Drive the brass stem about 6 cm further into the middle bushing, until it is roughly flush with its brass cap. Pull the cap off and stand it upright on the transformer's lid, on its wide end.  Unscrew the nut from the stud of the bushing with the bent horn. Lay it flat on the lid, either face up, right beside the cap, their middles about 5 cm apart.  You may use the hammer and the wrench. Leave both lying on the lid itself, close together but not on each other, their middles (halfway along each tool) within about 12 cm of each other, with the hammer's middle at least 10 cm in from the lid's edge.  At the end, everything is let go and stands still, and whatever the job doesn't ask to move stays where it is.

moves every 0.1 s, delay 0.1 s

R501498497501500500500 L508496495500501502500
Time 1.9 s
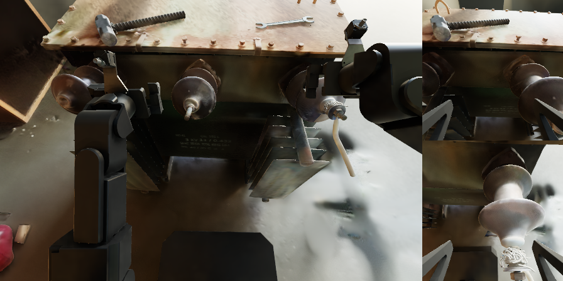C560 R570584336503583556600499497099e627558267 L456584339505536593600496496099e441608229

R502493495503499500500 L517488489501502505500
R505489489506499499500 L537484478501505509481
R509487484508499499500e517481489 L553484468501508511482
R511490476510498499487e521481480 L564489462501510512466
R512492469511496497487 L563492460501510513477
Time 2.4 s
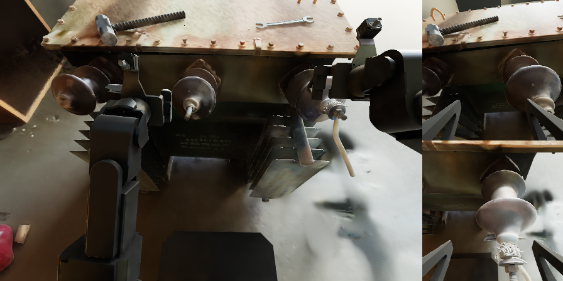C560 R573581331504577563600498497094e631556261 L470580330501538592598516492070e444609227

R511494466514496498482 L553500465500513516466
R512500461513496498490 L539505471499514521481e483498494
R512501468515497498477 L518509481499514529474e461495508
R509505474515497498483 L507510486500517534486
R504513482512498499475 L498510491500516533480
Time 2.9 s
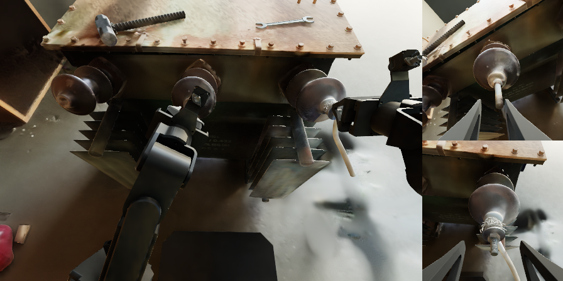C560 R578582317503557582600494501057e639554245 L486586316505544590579553469019e441608225

R503514489511498499486 L500505493501516531489
R502510495509499499485 L498501496502511524486
R505511497505500498494 L499500497502508516494
R505505501503501498500 L501497499502505508500
R504503501 L499495500502503504500
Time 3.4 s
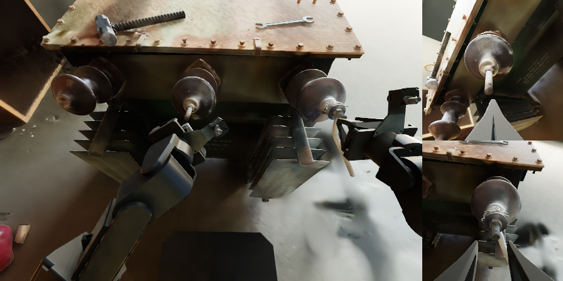C560 R578587313500546589600492504036e639556237 L486590314505547588550575457000e428605230

R502499502 L499494500502502502500
R502499502 L499495500
R502499502 L499494500
R502499502 L499494500
R502499502 L499496500
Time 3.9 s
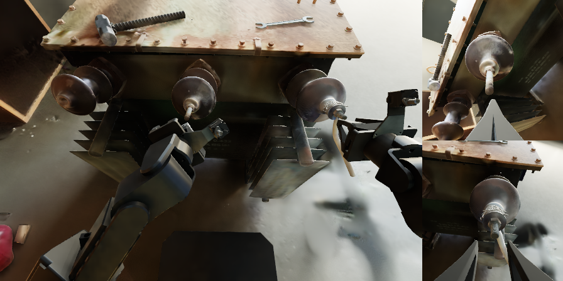C560 R578587314501546589600492503036e639557236 L485589314505546589548577458000e426604231

R502499502
R501499501
hold
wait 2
L501502505
L501503511
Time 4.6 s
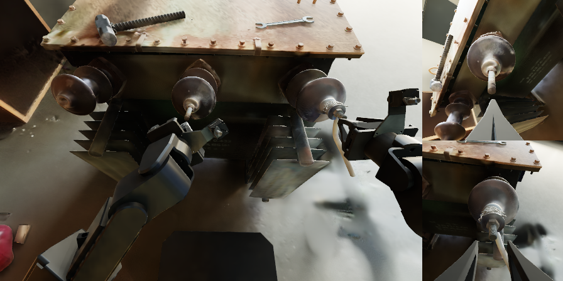C560 R578587314501546589600492503036e639557236 L486588314506545589548577458000e426604232

L500506513
L499511514
L499513513
L499512515
L499512517
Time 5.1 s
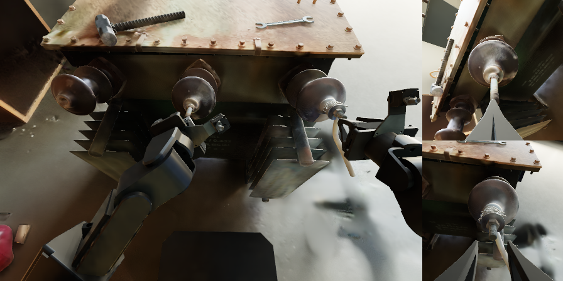C560 R578587314501546589600492503036e639557236 L487590319507544590547578458000e426603235

L498513518
L498516523498498500500
L496518526498497500500
L496518526498497500500
L496518526498497500500
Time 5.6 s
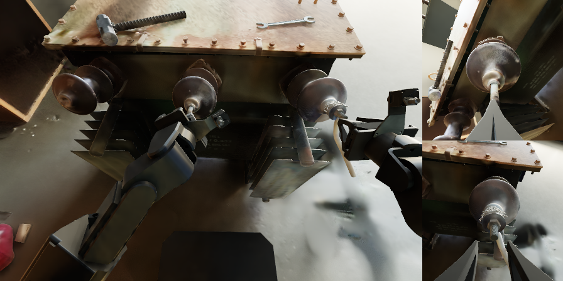C560 R578587314501546589600492503036e639557236 L488592324508543590547578458000e426603238

L496519527497496501500
L496519527497496500500
L496519526497496500500
L496518525497497500500
L496516520497497500500
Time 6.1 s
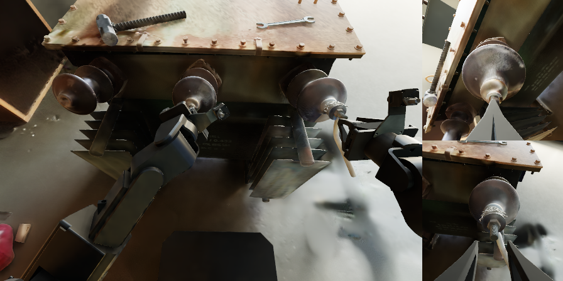C560 R578587314501546589600492503036e639557236 L488595331508543590546578458000e427603242

L495513514497496500500
L495511511497496499500
L496510510498496499500
L495510510498496500500
L495511509497497500500
L495511509497497500500
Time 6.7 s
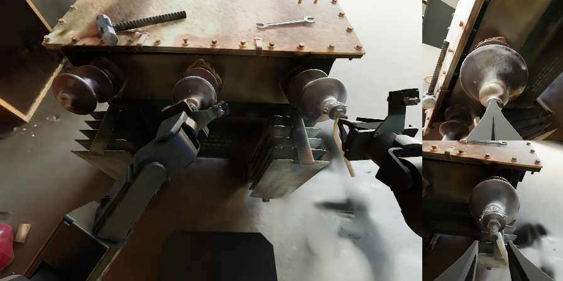C560 R578587314501546589600492503036e639557236 L488596333508543590546578458000e427603243

L495510510498496500500
R500501502500502504500 L495505501498496500500
R500501504500504508500 L495502491497497500500
R499504506499506513500 L496500490498497499530
R498504508500507515500 L498497492500499498530
R499504509500508515500 L499502495499499498540
R500505508499508515500 L499505497498499499534
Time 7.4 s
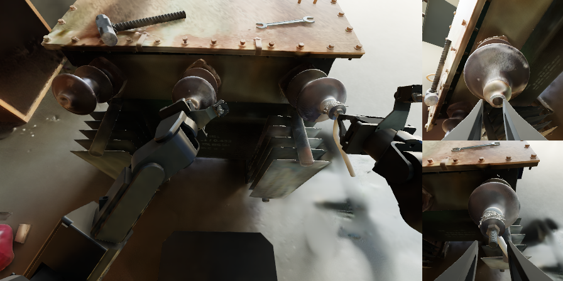C560 R579587317502545589599511493036e637562233 L487594331506543590547578459035e427603243

R500504508500506513500 L499507501498498499523
R500504508500504510500 L499508505499498499509
R500506509499503507500 L499511510
R499507510499503506500 L498514514
R499508511499503506500 L498515513497498499500
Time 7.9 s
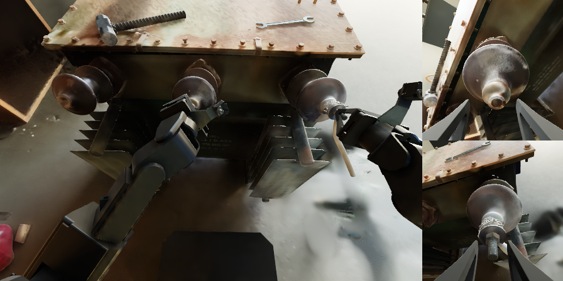C560 R580589321502545589595526485036e633569231 L487597333507544590546578458057e427603243

R498506512500503505500 L498510514
R499503508500502503500 L500506510
R498500505 L501506505
R498497504 L501504503
R498497504 L502503503
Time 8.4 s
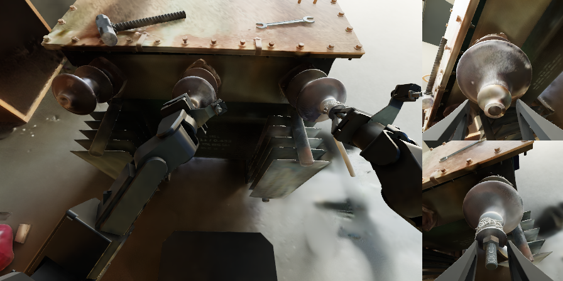C560 R580591323502546589594529482036e631572231 L486598335506544590546578458057e427603244

R498497504 L502503503
R498497504 L502503503
R499498503 L502503502
L501502501
hold
hold
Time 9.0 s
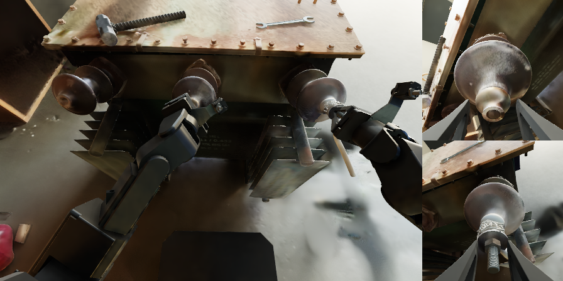C560 R579591323502546589594530483036e630573232 L487599336505545589548577458057e429603244

hold
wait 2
R500501500500500500486 L500501500500500500489
R500502499500500500486 L501502501500500500489
R500502499500500500478 L501502500500500500478
R500502499500500500487 L501501500500500501486
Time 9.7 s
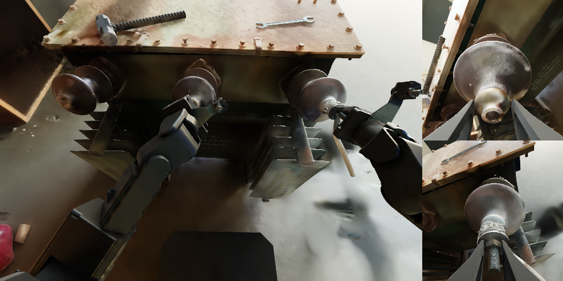C560 R579590324502545589594530482018e630573232 L487599337505545589549577458041e429603244

R499502498500499500490 L501501499500500501491
R499502498499499500491 L501500499500501500491
R500502498500500500491 L502500499500501501491
R500502498500498497490 L501500498
R500502498499496493490 L501499497
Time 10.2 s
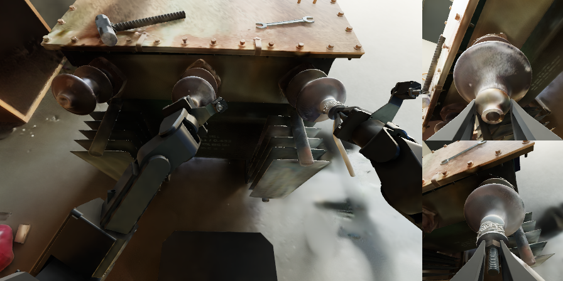C560 R579590324502545589594530483018e631571233 L487599337505545589549577459041e429603244

R500502498499492486490 L501497493
R500502498499490480490 L502495490
R500502497499487473490 L501495486
R501502497499485469490 L501490484
R502502496499482466490 L501489482
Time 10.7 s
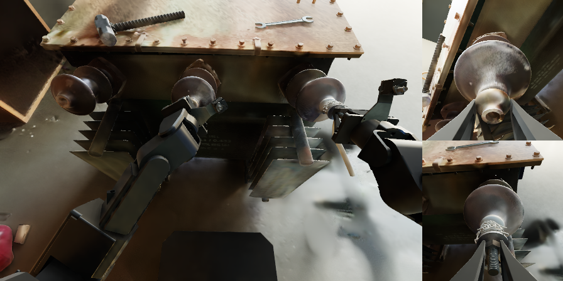C560 R579590324502545589600495500017e635562239 L487598335504546589548577458041e429603243

R503502496499482465490 L500490482
R504503496499482463490 L501491485
R505502496500482462490 L501492488
R506502496500483462490 L501496491
R506501496500483463490 L500500492
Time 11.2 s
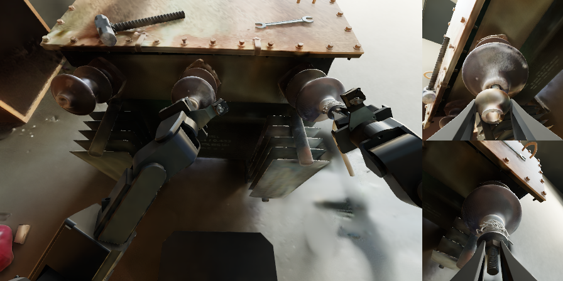C560 R578591324501545589571437531017e640548246 L487595331505544589549577459041e429604241

R506499495499483463490 L500501492
R507498494500483463490 L500501493
R506496492501483464490 L500500493
R507495491500484465490 L499501495
R507493489500485467490 L498501497
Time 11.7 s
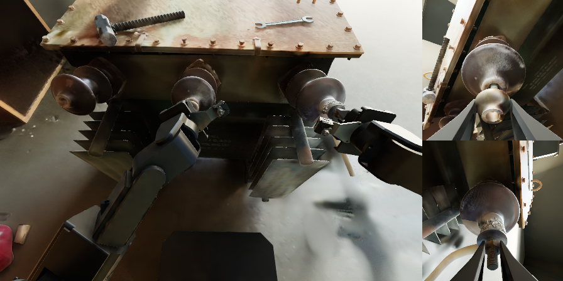C560 R578591322501546589507411546017e643539248 L487595330506545589549577459041e429604241

R507492488501485469490 L499501498
R506492486501487473490
R505491485501489476490
R505490485501491480490
R504489485501492483490
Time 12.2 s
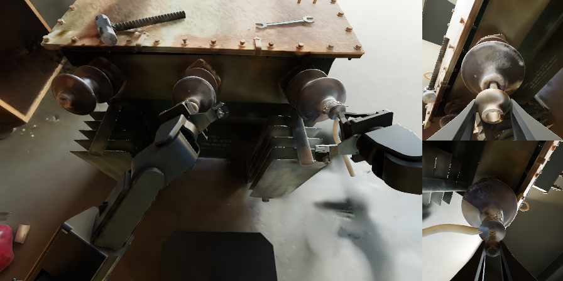C560 R578589318501546589456421542017e644533249 L487595329506545589548577458041e428604240

R504490487501494488490
R504491488501496492490
R504494491501498495490
R501497493
R502498495
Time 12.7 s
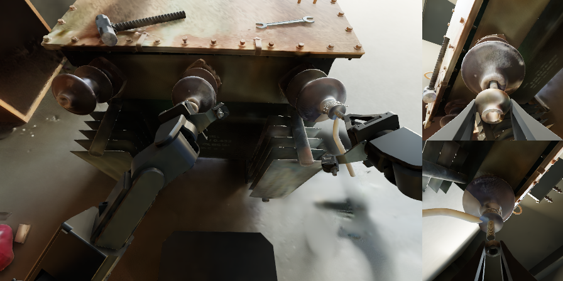C560 R579587315502546589445426539017e644530248 L487595329506545589548577458041e428604240

R502498495
R501498495
R502498495
R502498496
R502499497
hold
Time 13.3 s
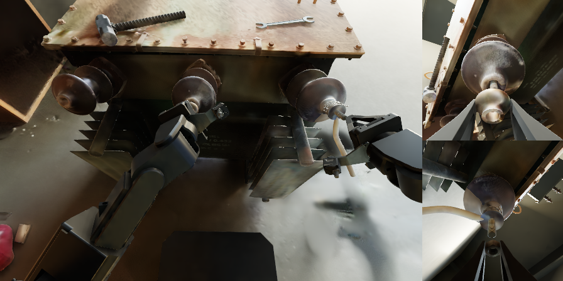C560 R579586314502546589444427539018e645530248 L487595329506545589548577458041e428604240

hold
hold
hold
R500492501498502501490 L500493501499501502490
R499485503496504502490 L500486501497503505490
R496469510494507506490 L501470504497506508490
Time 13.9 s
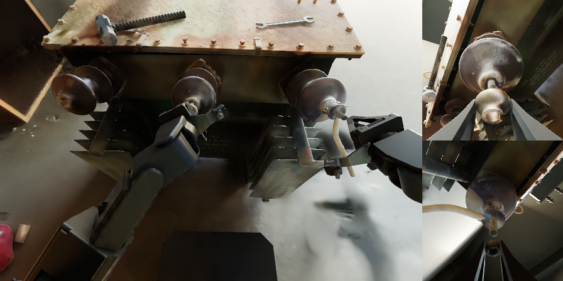C560 R580585313504550587445429544018e644528249 L487597327505550586543577453041e428602245

R495456518493510508490 L498454511499507511490
R493460529492513510490 L500447519496509512490
R489474534488515512490 L500451525491509513490
R494490540484518512490 L501460536486506508490
R500493546484520512490 L505478539478503504490
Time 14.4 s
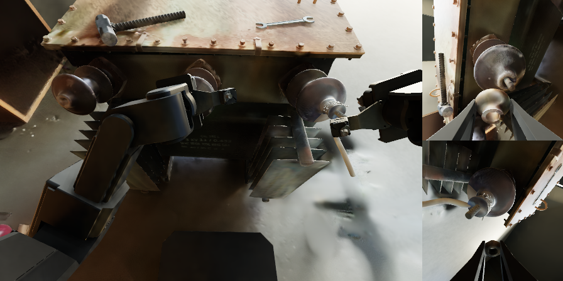C560 R579574320514572568471438573018e642524257 L494576331516562577524573436041e424585270

R503496547483521512490 L486501540470503516490e440330600
R502497546483522512490 L475506552466496518490e478365569
R501496545483522512490e479485537 L493498558469492512490e518406552
R500498544482521513490e477479537 L510491560478489507490
R504499542481521511490 L535496545477491501490
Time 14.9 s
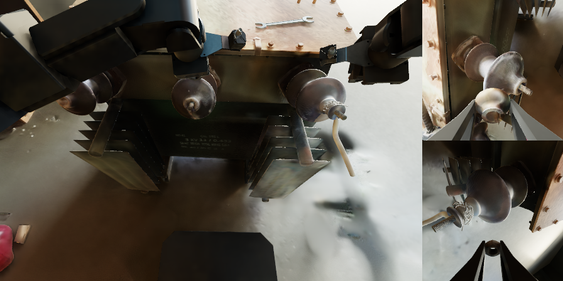C560 R579572337514593535511463592018e634522273 L494575347505593536512535407041e418537304

R502503541480522511490 L543498540478490501490
R501503538481520510490 L536492540482489502490e566453528
R500501536484518509490e470481532 L530488539485490502490e564454520
R501500528489514507490e475478525 L520492530489492502490
R504499522492510503490 L515494525494493502490
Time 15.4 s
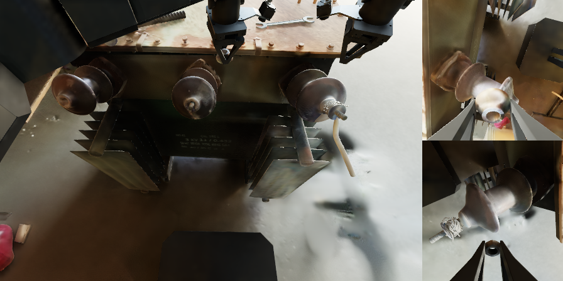C560 R581572351504600504543495590018e624516285 L511577359501600502523502403041e442522315

R498502512495506503490 L509495514497496501490
R496504507498502501490 L506492509e514487502
R493502503 L506490504
R494502503 L507490504
R494502503 L508491503
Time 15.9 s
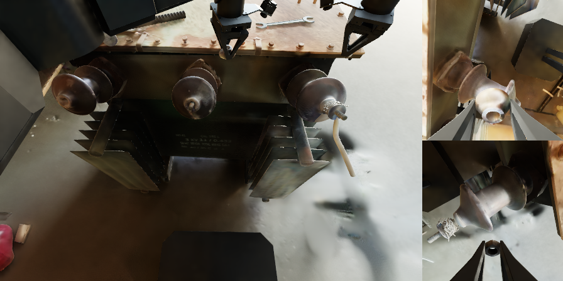C560 R582572353502600500547499588018e621513288 L511578362499600498526499403041e449519316

R493502503 L507491503
R494502501 L507492502
R496502500 L505495501
L503498501
L501499500
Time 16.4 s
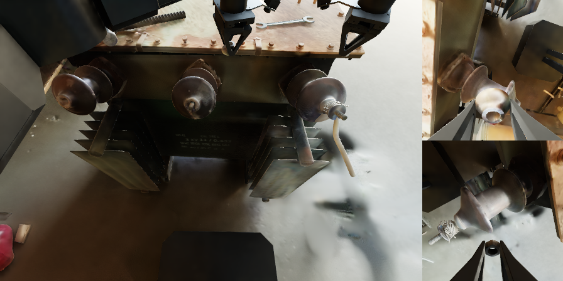C560 R581572354501600500547499588018e621513289 L513576362499600499526499403041e450517317

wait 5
B505499498
B510498495
B514497493
B518495492
B519494492
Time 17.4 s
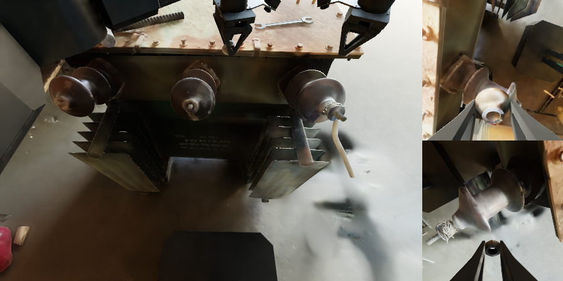C560 R582572355501600500548499588018e621513290 L514575364499600499526500403041e451517318

B520493492
B520493492
B520494491
B520494491
B519494491
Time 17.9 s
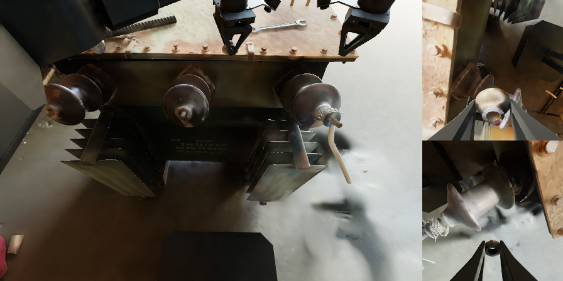C560 R581573350501600500547500588018e621514285 L513576359499600499526500403041e451518313

B519494491
B519493492
B519493492
B520493492
B520493492
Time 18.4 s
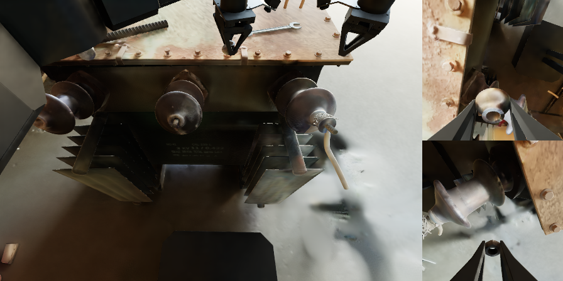C560 R581572353501600500548500588018e620512288 L513575362499600499525500403041e451517317

B520494491
B520494491
B519494491
B519494492
B519493492
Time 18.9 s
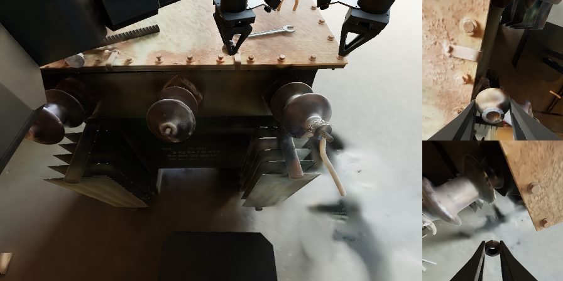C560 R580573354501600500547500588018e619513289 L512576362499600499526500403041e450518317

B519493491
B520493491
B520494491
B520494492
B520494492
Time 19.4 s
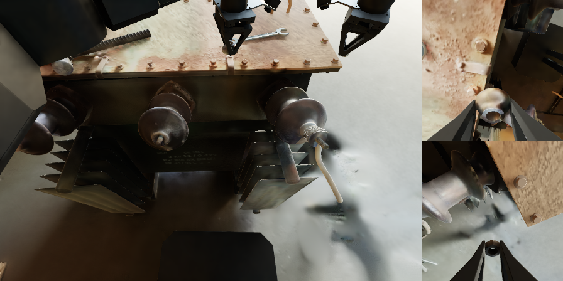C560 R577573355501600500547500588018e617513290 L509576363499600499526500403041e447517317

B520494492
B520493492
B520493492
B519493491
B519494491
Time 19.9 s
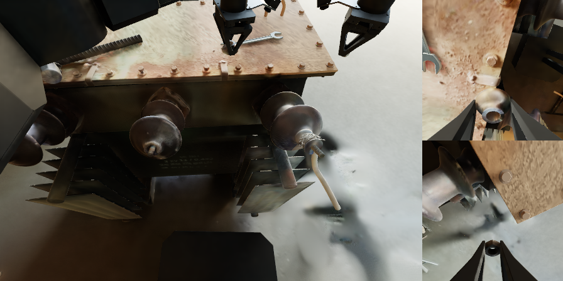C560 R582574356501600500547500588018e621514291 L514577364499600499526500403041e452518318

B519494491
B519494491
B520494492
B520493492
B520493492
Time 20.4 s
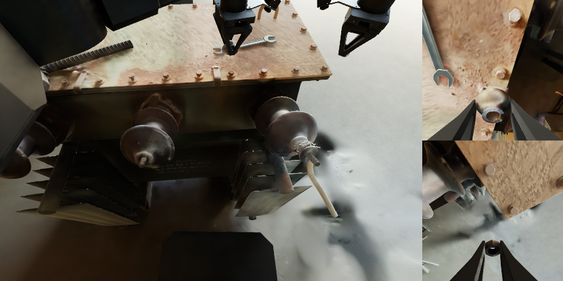C560 R581573353501600500548500588018e620513287 L513576361499600499526500403041e450518316

B520493492
B520494491
B520494491
B520494491
B520494492
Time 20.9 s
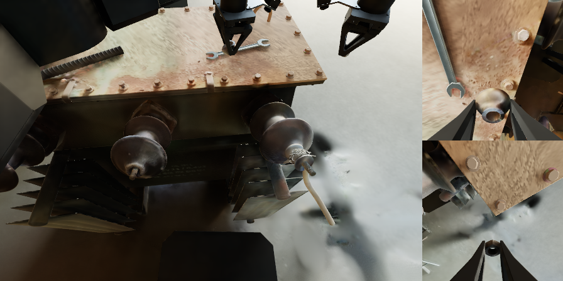C559 R583573356501600500548500588018e622513290 L515576365499600499525500403041e452518319

B519494492
B515495494
B510496496
B506497498
hold
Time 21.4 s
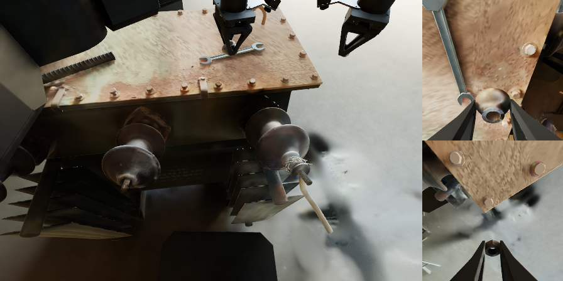C560 R580572354501600500548500588018e619512288 L512575362499600499526500403041e450517316

hold
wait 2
L501512499
L502523498
L501535496
L502543494e509508501
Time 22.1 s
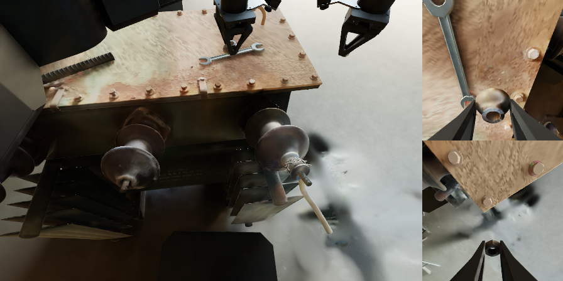C560 R578573354501600500547500589018e618514289 L511579363501600502527502404041e448519315

L501539493e511503501
L498525496499501503490
L502517498
L502517498
L502513498e510498501
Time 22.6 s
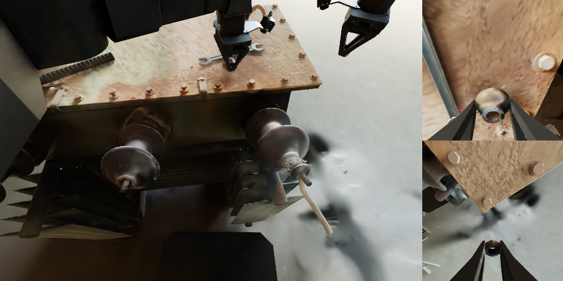C560 R578573354501600500547500589018e618514289 L510589362501600501527501404041e450520315

L503512496e509498501
L501508497
L502503500
L501503500
L501503500
L501503500
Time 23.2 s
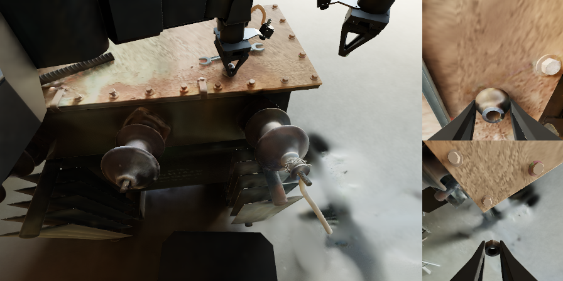C560 R578573354501600500547500589018e618514289 L511592361501600499526499404040e452520315

L501503500
L501503499
L500503499
L500502499499500500518
L500502499499500500518
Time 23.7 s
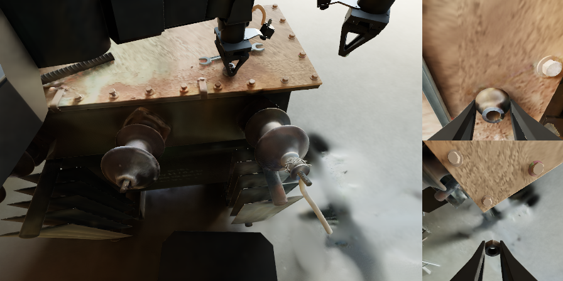C560 R578573354501600500547500589018e618514289 L511593361500600500526500404043e452520316

L500501499500500500515
hold
hold
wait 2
L500488500
L500477500
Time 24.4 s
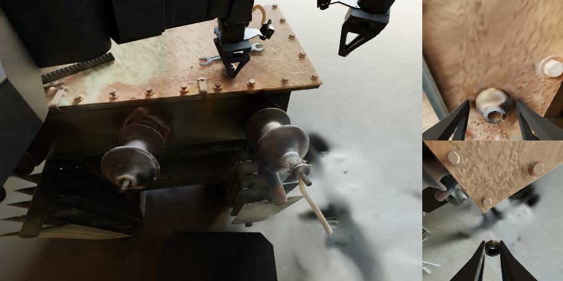C560 R578573354501600500547500589018e617513290 L510593361499600500527500404057e451518315

R488501502 L492459498
R476501504e484484512 L484443499502499499500e476457495
R453502507e470481522 L456456497505496499500e452458490
R443498510501497496490 L431479495508495504500
R430495512502497500490 L420499485504495504500
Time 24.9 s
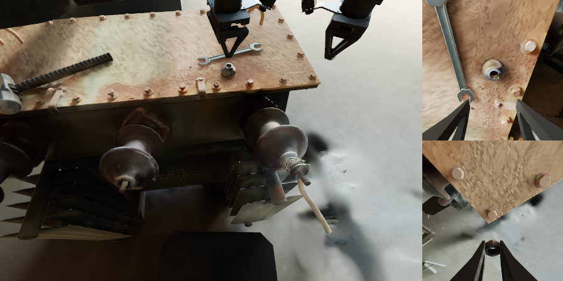C560 R568574356501600499550500587018e610509295 L501572361499600506530506405057e441505313

R430499510 L425505481503495503500
R433500510e446485526 L432501481504496502496e443486474
R436500512e442482524 L432497481504496502500e446483471
R445503514502499495490 L428493484505495503500
R444507515 L429496484505494502500
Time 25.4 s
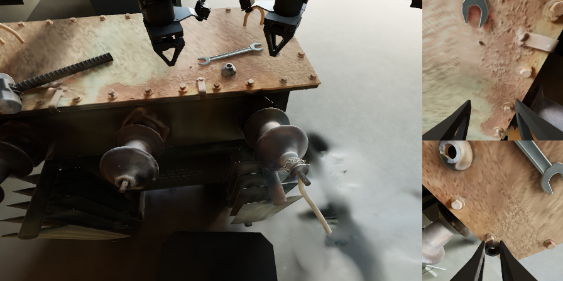C560 R534576362500600499548500588018e589507307 L466575354493599512537514408054e413500302

R467525509 L429499483505494502500
R488540503e476513507 L431497483505494502500
R505538499e489510503 L430496483505494502500
R509523501499501497490 L430496484505494502500
R498511501 L431496484504494502495
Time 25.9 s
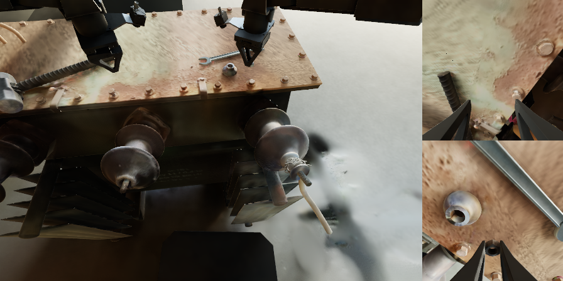C560 R525590364501600500548500588018e574512312 L430576348487597520546524414054e389501283

R496510500 L430496484505494502495
R497509499 L429497484506493501500
R498505499e492495501 L428497483505492501500
R498501500e491492501 L429497485505492502500
R499501499501499497490 L431496489505491502500e480511461
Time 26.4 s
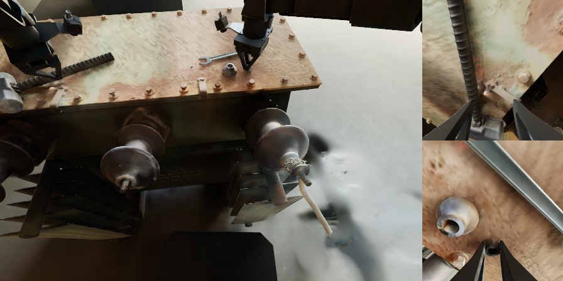C560 R524592364500600499548501588017e573513312 L399576341481594527549533419049e376502265

R498499500 L444496490504492501500e485510469
R498500499 L458497494504493499500
R498500499 L477502494501496500500
R498500499 L487502496500497500500
L492502496
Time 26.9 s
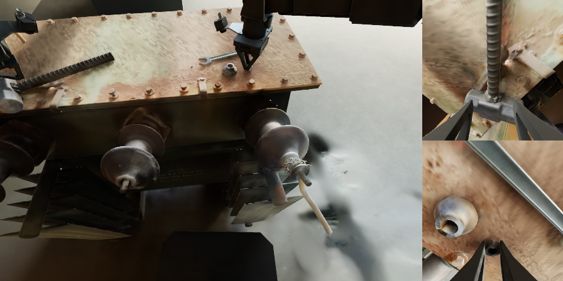C560 R524592364501600500548500588017e572511312 L384574340479593531553537424049e371504256

L492502496
R498500499 L492502496
L492502496
L493502497
L496501498
hold
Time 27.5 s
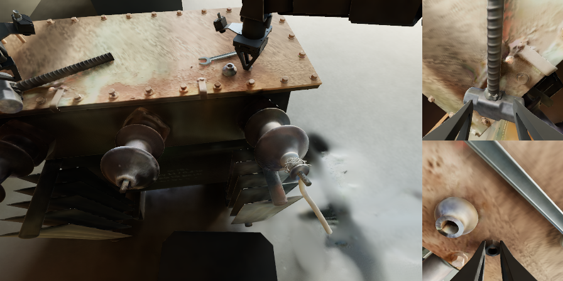C560 R524592364501600500548500588017e572511312 L382575339478593530555537425049e371504255

hold
hold
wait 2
R500500499500499500515 L497512503
R500500499500499500515 L495524506
R501489500500500500513 L493530507
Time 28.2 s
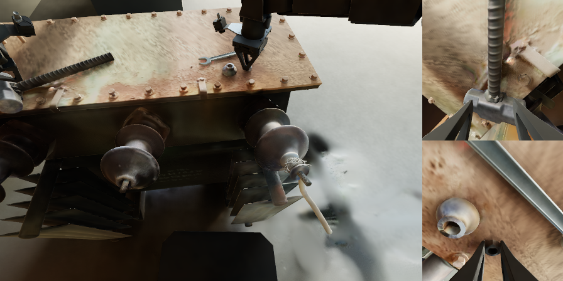C560 R523593364501600500547500588029e572510312 L381578340479593531555538426049e371505256

R502477502 L494529508
R509456502 L500524510
R517441501 L503520509
R541447496502502502500 L504511507
R562460492502503503500e556467477 L504506505
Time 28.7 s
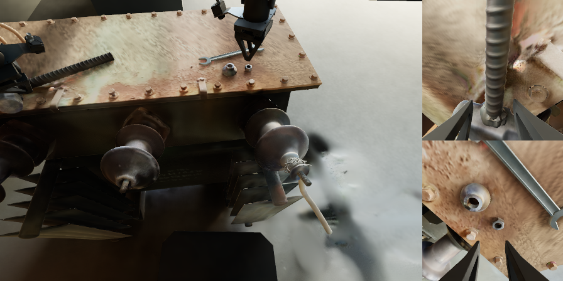C560 R527576362503600500545499590031e578502309 L377588342478593531556537426049e372508259

R570475486500503502500e558475474 L506502504
R568478486 L507502504
R549483489 L507502504
R537488492 L507502504
R521492497 L506501504
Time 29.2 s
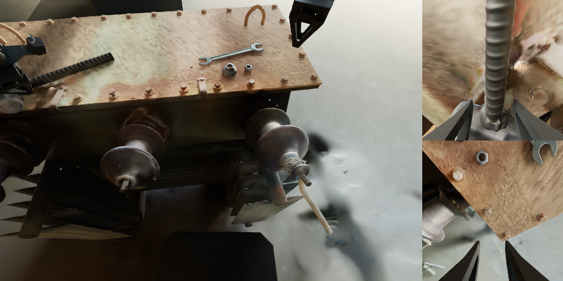C560 R551568355500600499546501589031e597493300 L378588342478593530556537426049e373508260

R513495499 L504500503
R509496501
R510496502
R510496503
R510496503
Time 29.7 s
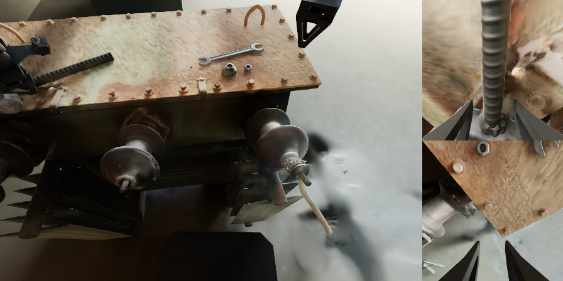C560 R552567354500600499546501589031e599492298 L379588342478593530555537425049e373508261

R509496503
R505497502
R502499502
hold
hold
L500501500500500500483
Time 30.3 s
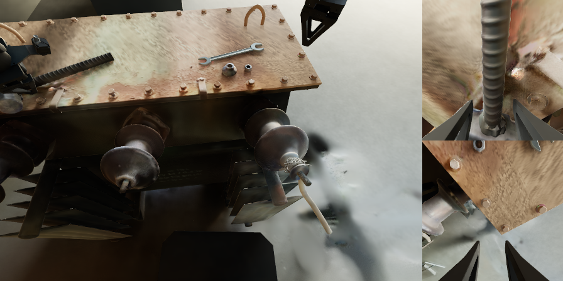C560 R554566354500600499547500588031e600492298 L379588343478593530555537425049e373508262

L499502500500500500483
L500502500500500500460
L500501500500500500469
L500501501500500500478
L500501501500500500478
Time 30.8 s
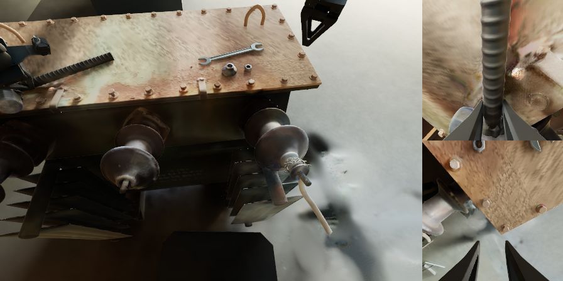C560 R554566355500600500547500588031e600492298 L379588343478593530555537425023e373508262

L500501501500500500478
L499489501
L499477500
L505463502
L510447509504500499490
L531447526508502499490
L550452540511504498490
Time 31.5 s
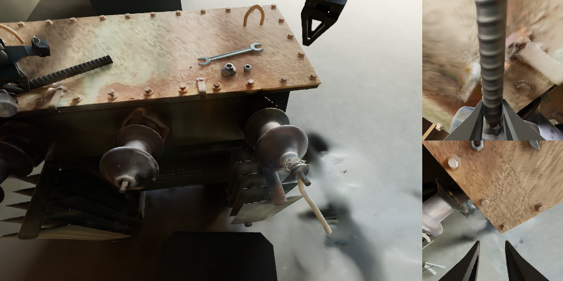C560 R554566355500600500547500588031e600492298 L380584339476595521556531423022e375507264

L568464545510508498490
L579469546509510497490e519501535
L578471543508510497490e521504536
L572475540507508496490
L565473538507506498490
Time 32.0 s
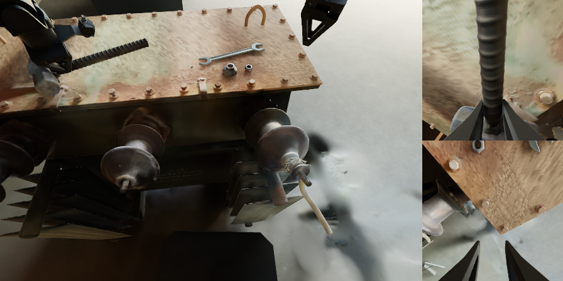C560 R554566355500600500547500588031e600492298 L411583353480595525547532418022e384507279

L564471539508505498490
L564470540508505497490
L563470541508505497490
L562469541507504497490
L560469541507503497490
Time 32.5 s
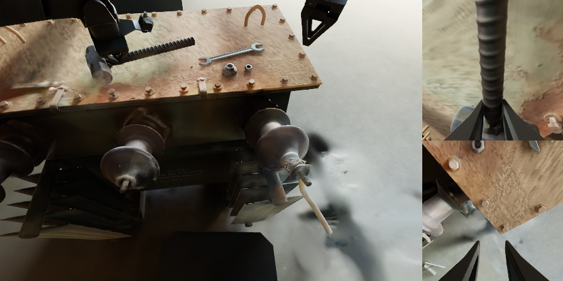C560 R554566355500600500547500588031e600492298 L440584364482595527538532413022e401510296

L560468542508503497490e541499527
L560467542508503496490e543498525
L559467541507503496490
L558466540507502496490
L546466536507501496490
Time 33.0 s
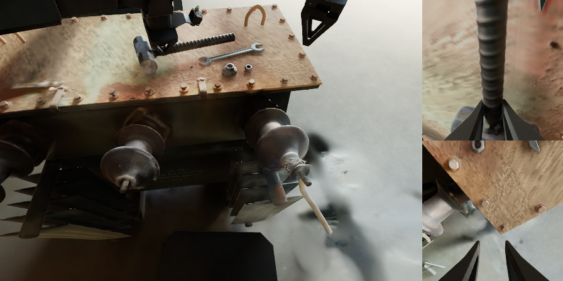C560 R554566355500600500547500588031e600492298 L469585376485594529530532410022e422513309

L533466530506500496490
L513466522506498497490
L500466519506497497490
L497466515506497497490
L496466515506497497490
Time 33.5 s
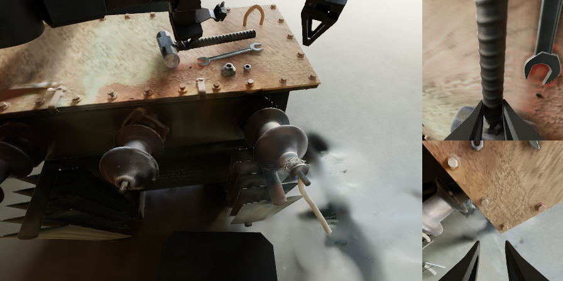C560 R554566355500600500547500588031e600492298 L478585380486595529528532410022e434513313

L498466514506498497490
L499466514506498497490
L498469513506498497490
L496474511505498498490
L495484507503499499490
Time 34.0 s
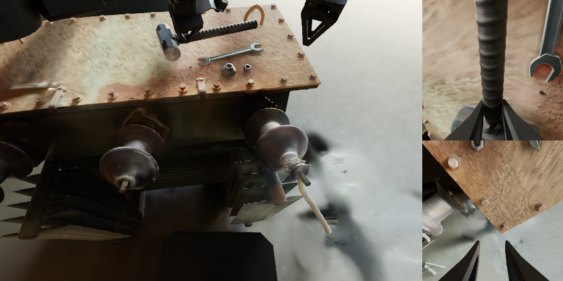C560 R554566355500600500547500588031e600492298 L480578382488594533530535411022e433511312

L494496503
L496502500
L499503499
L501503499
L501502499
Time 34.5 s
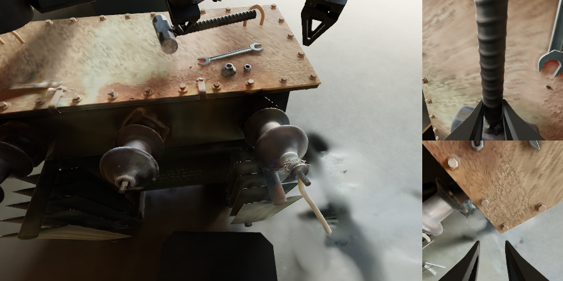C560 R554566355500600500547500588031e600492298 L478576383488593534531536412022e433511312

L501514499
L501526499
L500533497
L501534495
L502526496
L503516499
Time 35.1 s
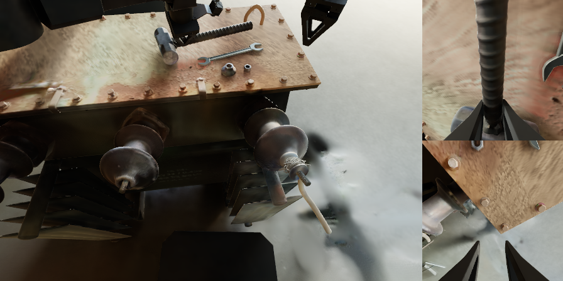C560 R554566355500600500547500588031e600492298 L476587383488593534532536412022e433515313

L504514499
L504518498
L505518496
L505517495
L505516495
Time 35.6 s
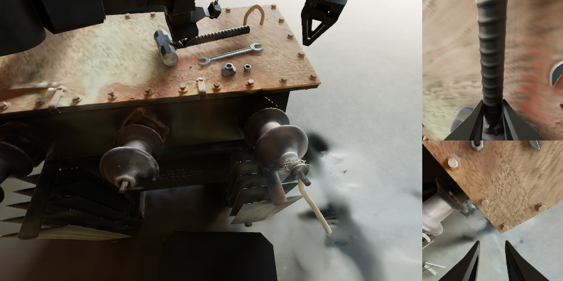C560 R554566355500600500547500588031e600492298 L476587384489593536533537413022e433516313

L505516494
L506515494
L506515494
L505514494
L506513494
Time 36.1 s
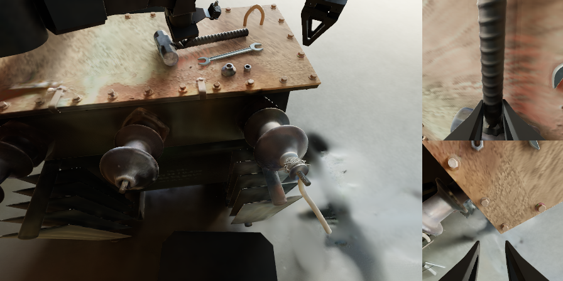C560 R554566355500600500547500588031e600492298 L476588385488593536533538413022e433516313

L505512494
L505512494
L504510494
L503507495
L503505496
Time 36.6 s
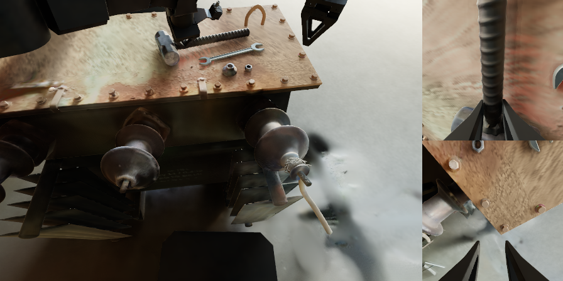C560 R554566355500600500547500588031e600492298 L477588385488593536532538413022e434516313

L502505497
L501505497499500500525
L501505497499500500525
L501505497499500500522
L496504498499500501505
L495502499
L495501500
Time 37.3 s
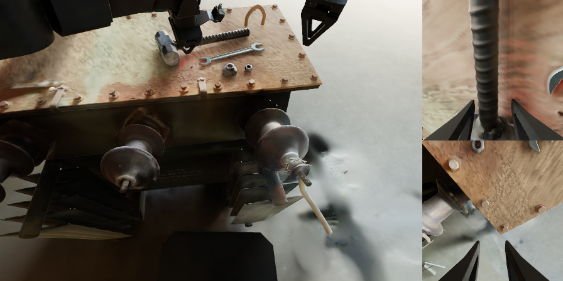C560 R554566355500600500547500588031e600492298 L478589384488593536532538413045e435516313

L496500500
L497490496
L501480492
L505461487
L506447483
L509447488503502498500
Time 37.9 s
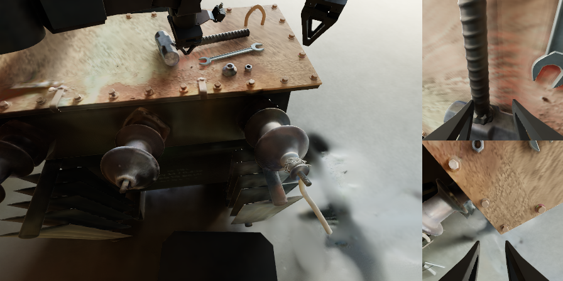C560 R554566355500600500547500588031e600492298 L479582378485594532531535412047e432514312

L506456493503501497500
L501476497
L497485501
L496488503
L496488503
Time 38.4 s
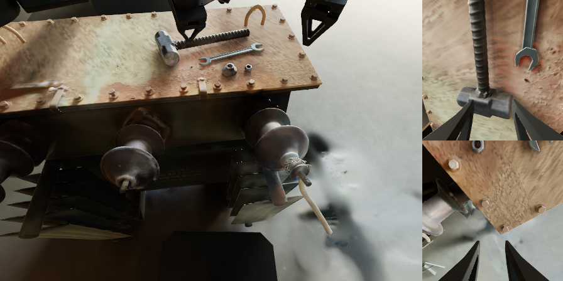C560 R554566355500600500547500588031e600492298 L482574375487593533530536412047e429508311

L495489504
L495488504
L496490503
L499494501
hold
hold
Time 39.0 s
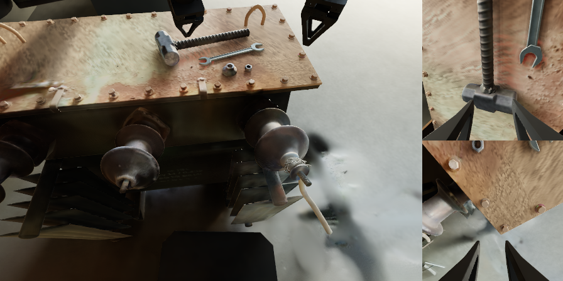C560 R554566355500600500547500588031e600492298 L480571376488593535531537412047e428507310

hold
hold
hold
hold
hold
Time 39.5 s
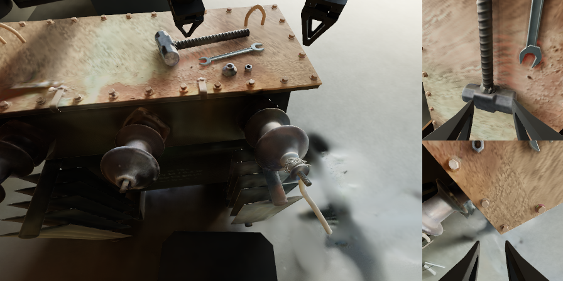C560 R554566355500600500547500588031e600492298 L481571376488593534532537412047e428507310

hold
hold
hold
hold
hold
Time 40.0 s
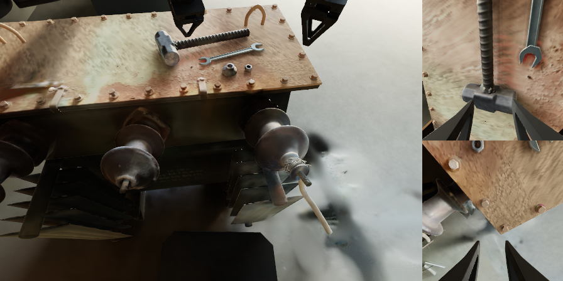C560 R554566355500600500547500588031e600492298 L481571376488593535532537412047e428507310

hold
hold
hold
hold
hold
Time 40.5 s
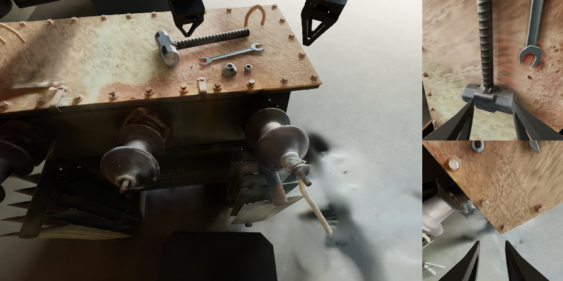C560 R554566355500600500547500588031e600492298 L481571376488593535532537412047e428507310

done
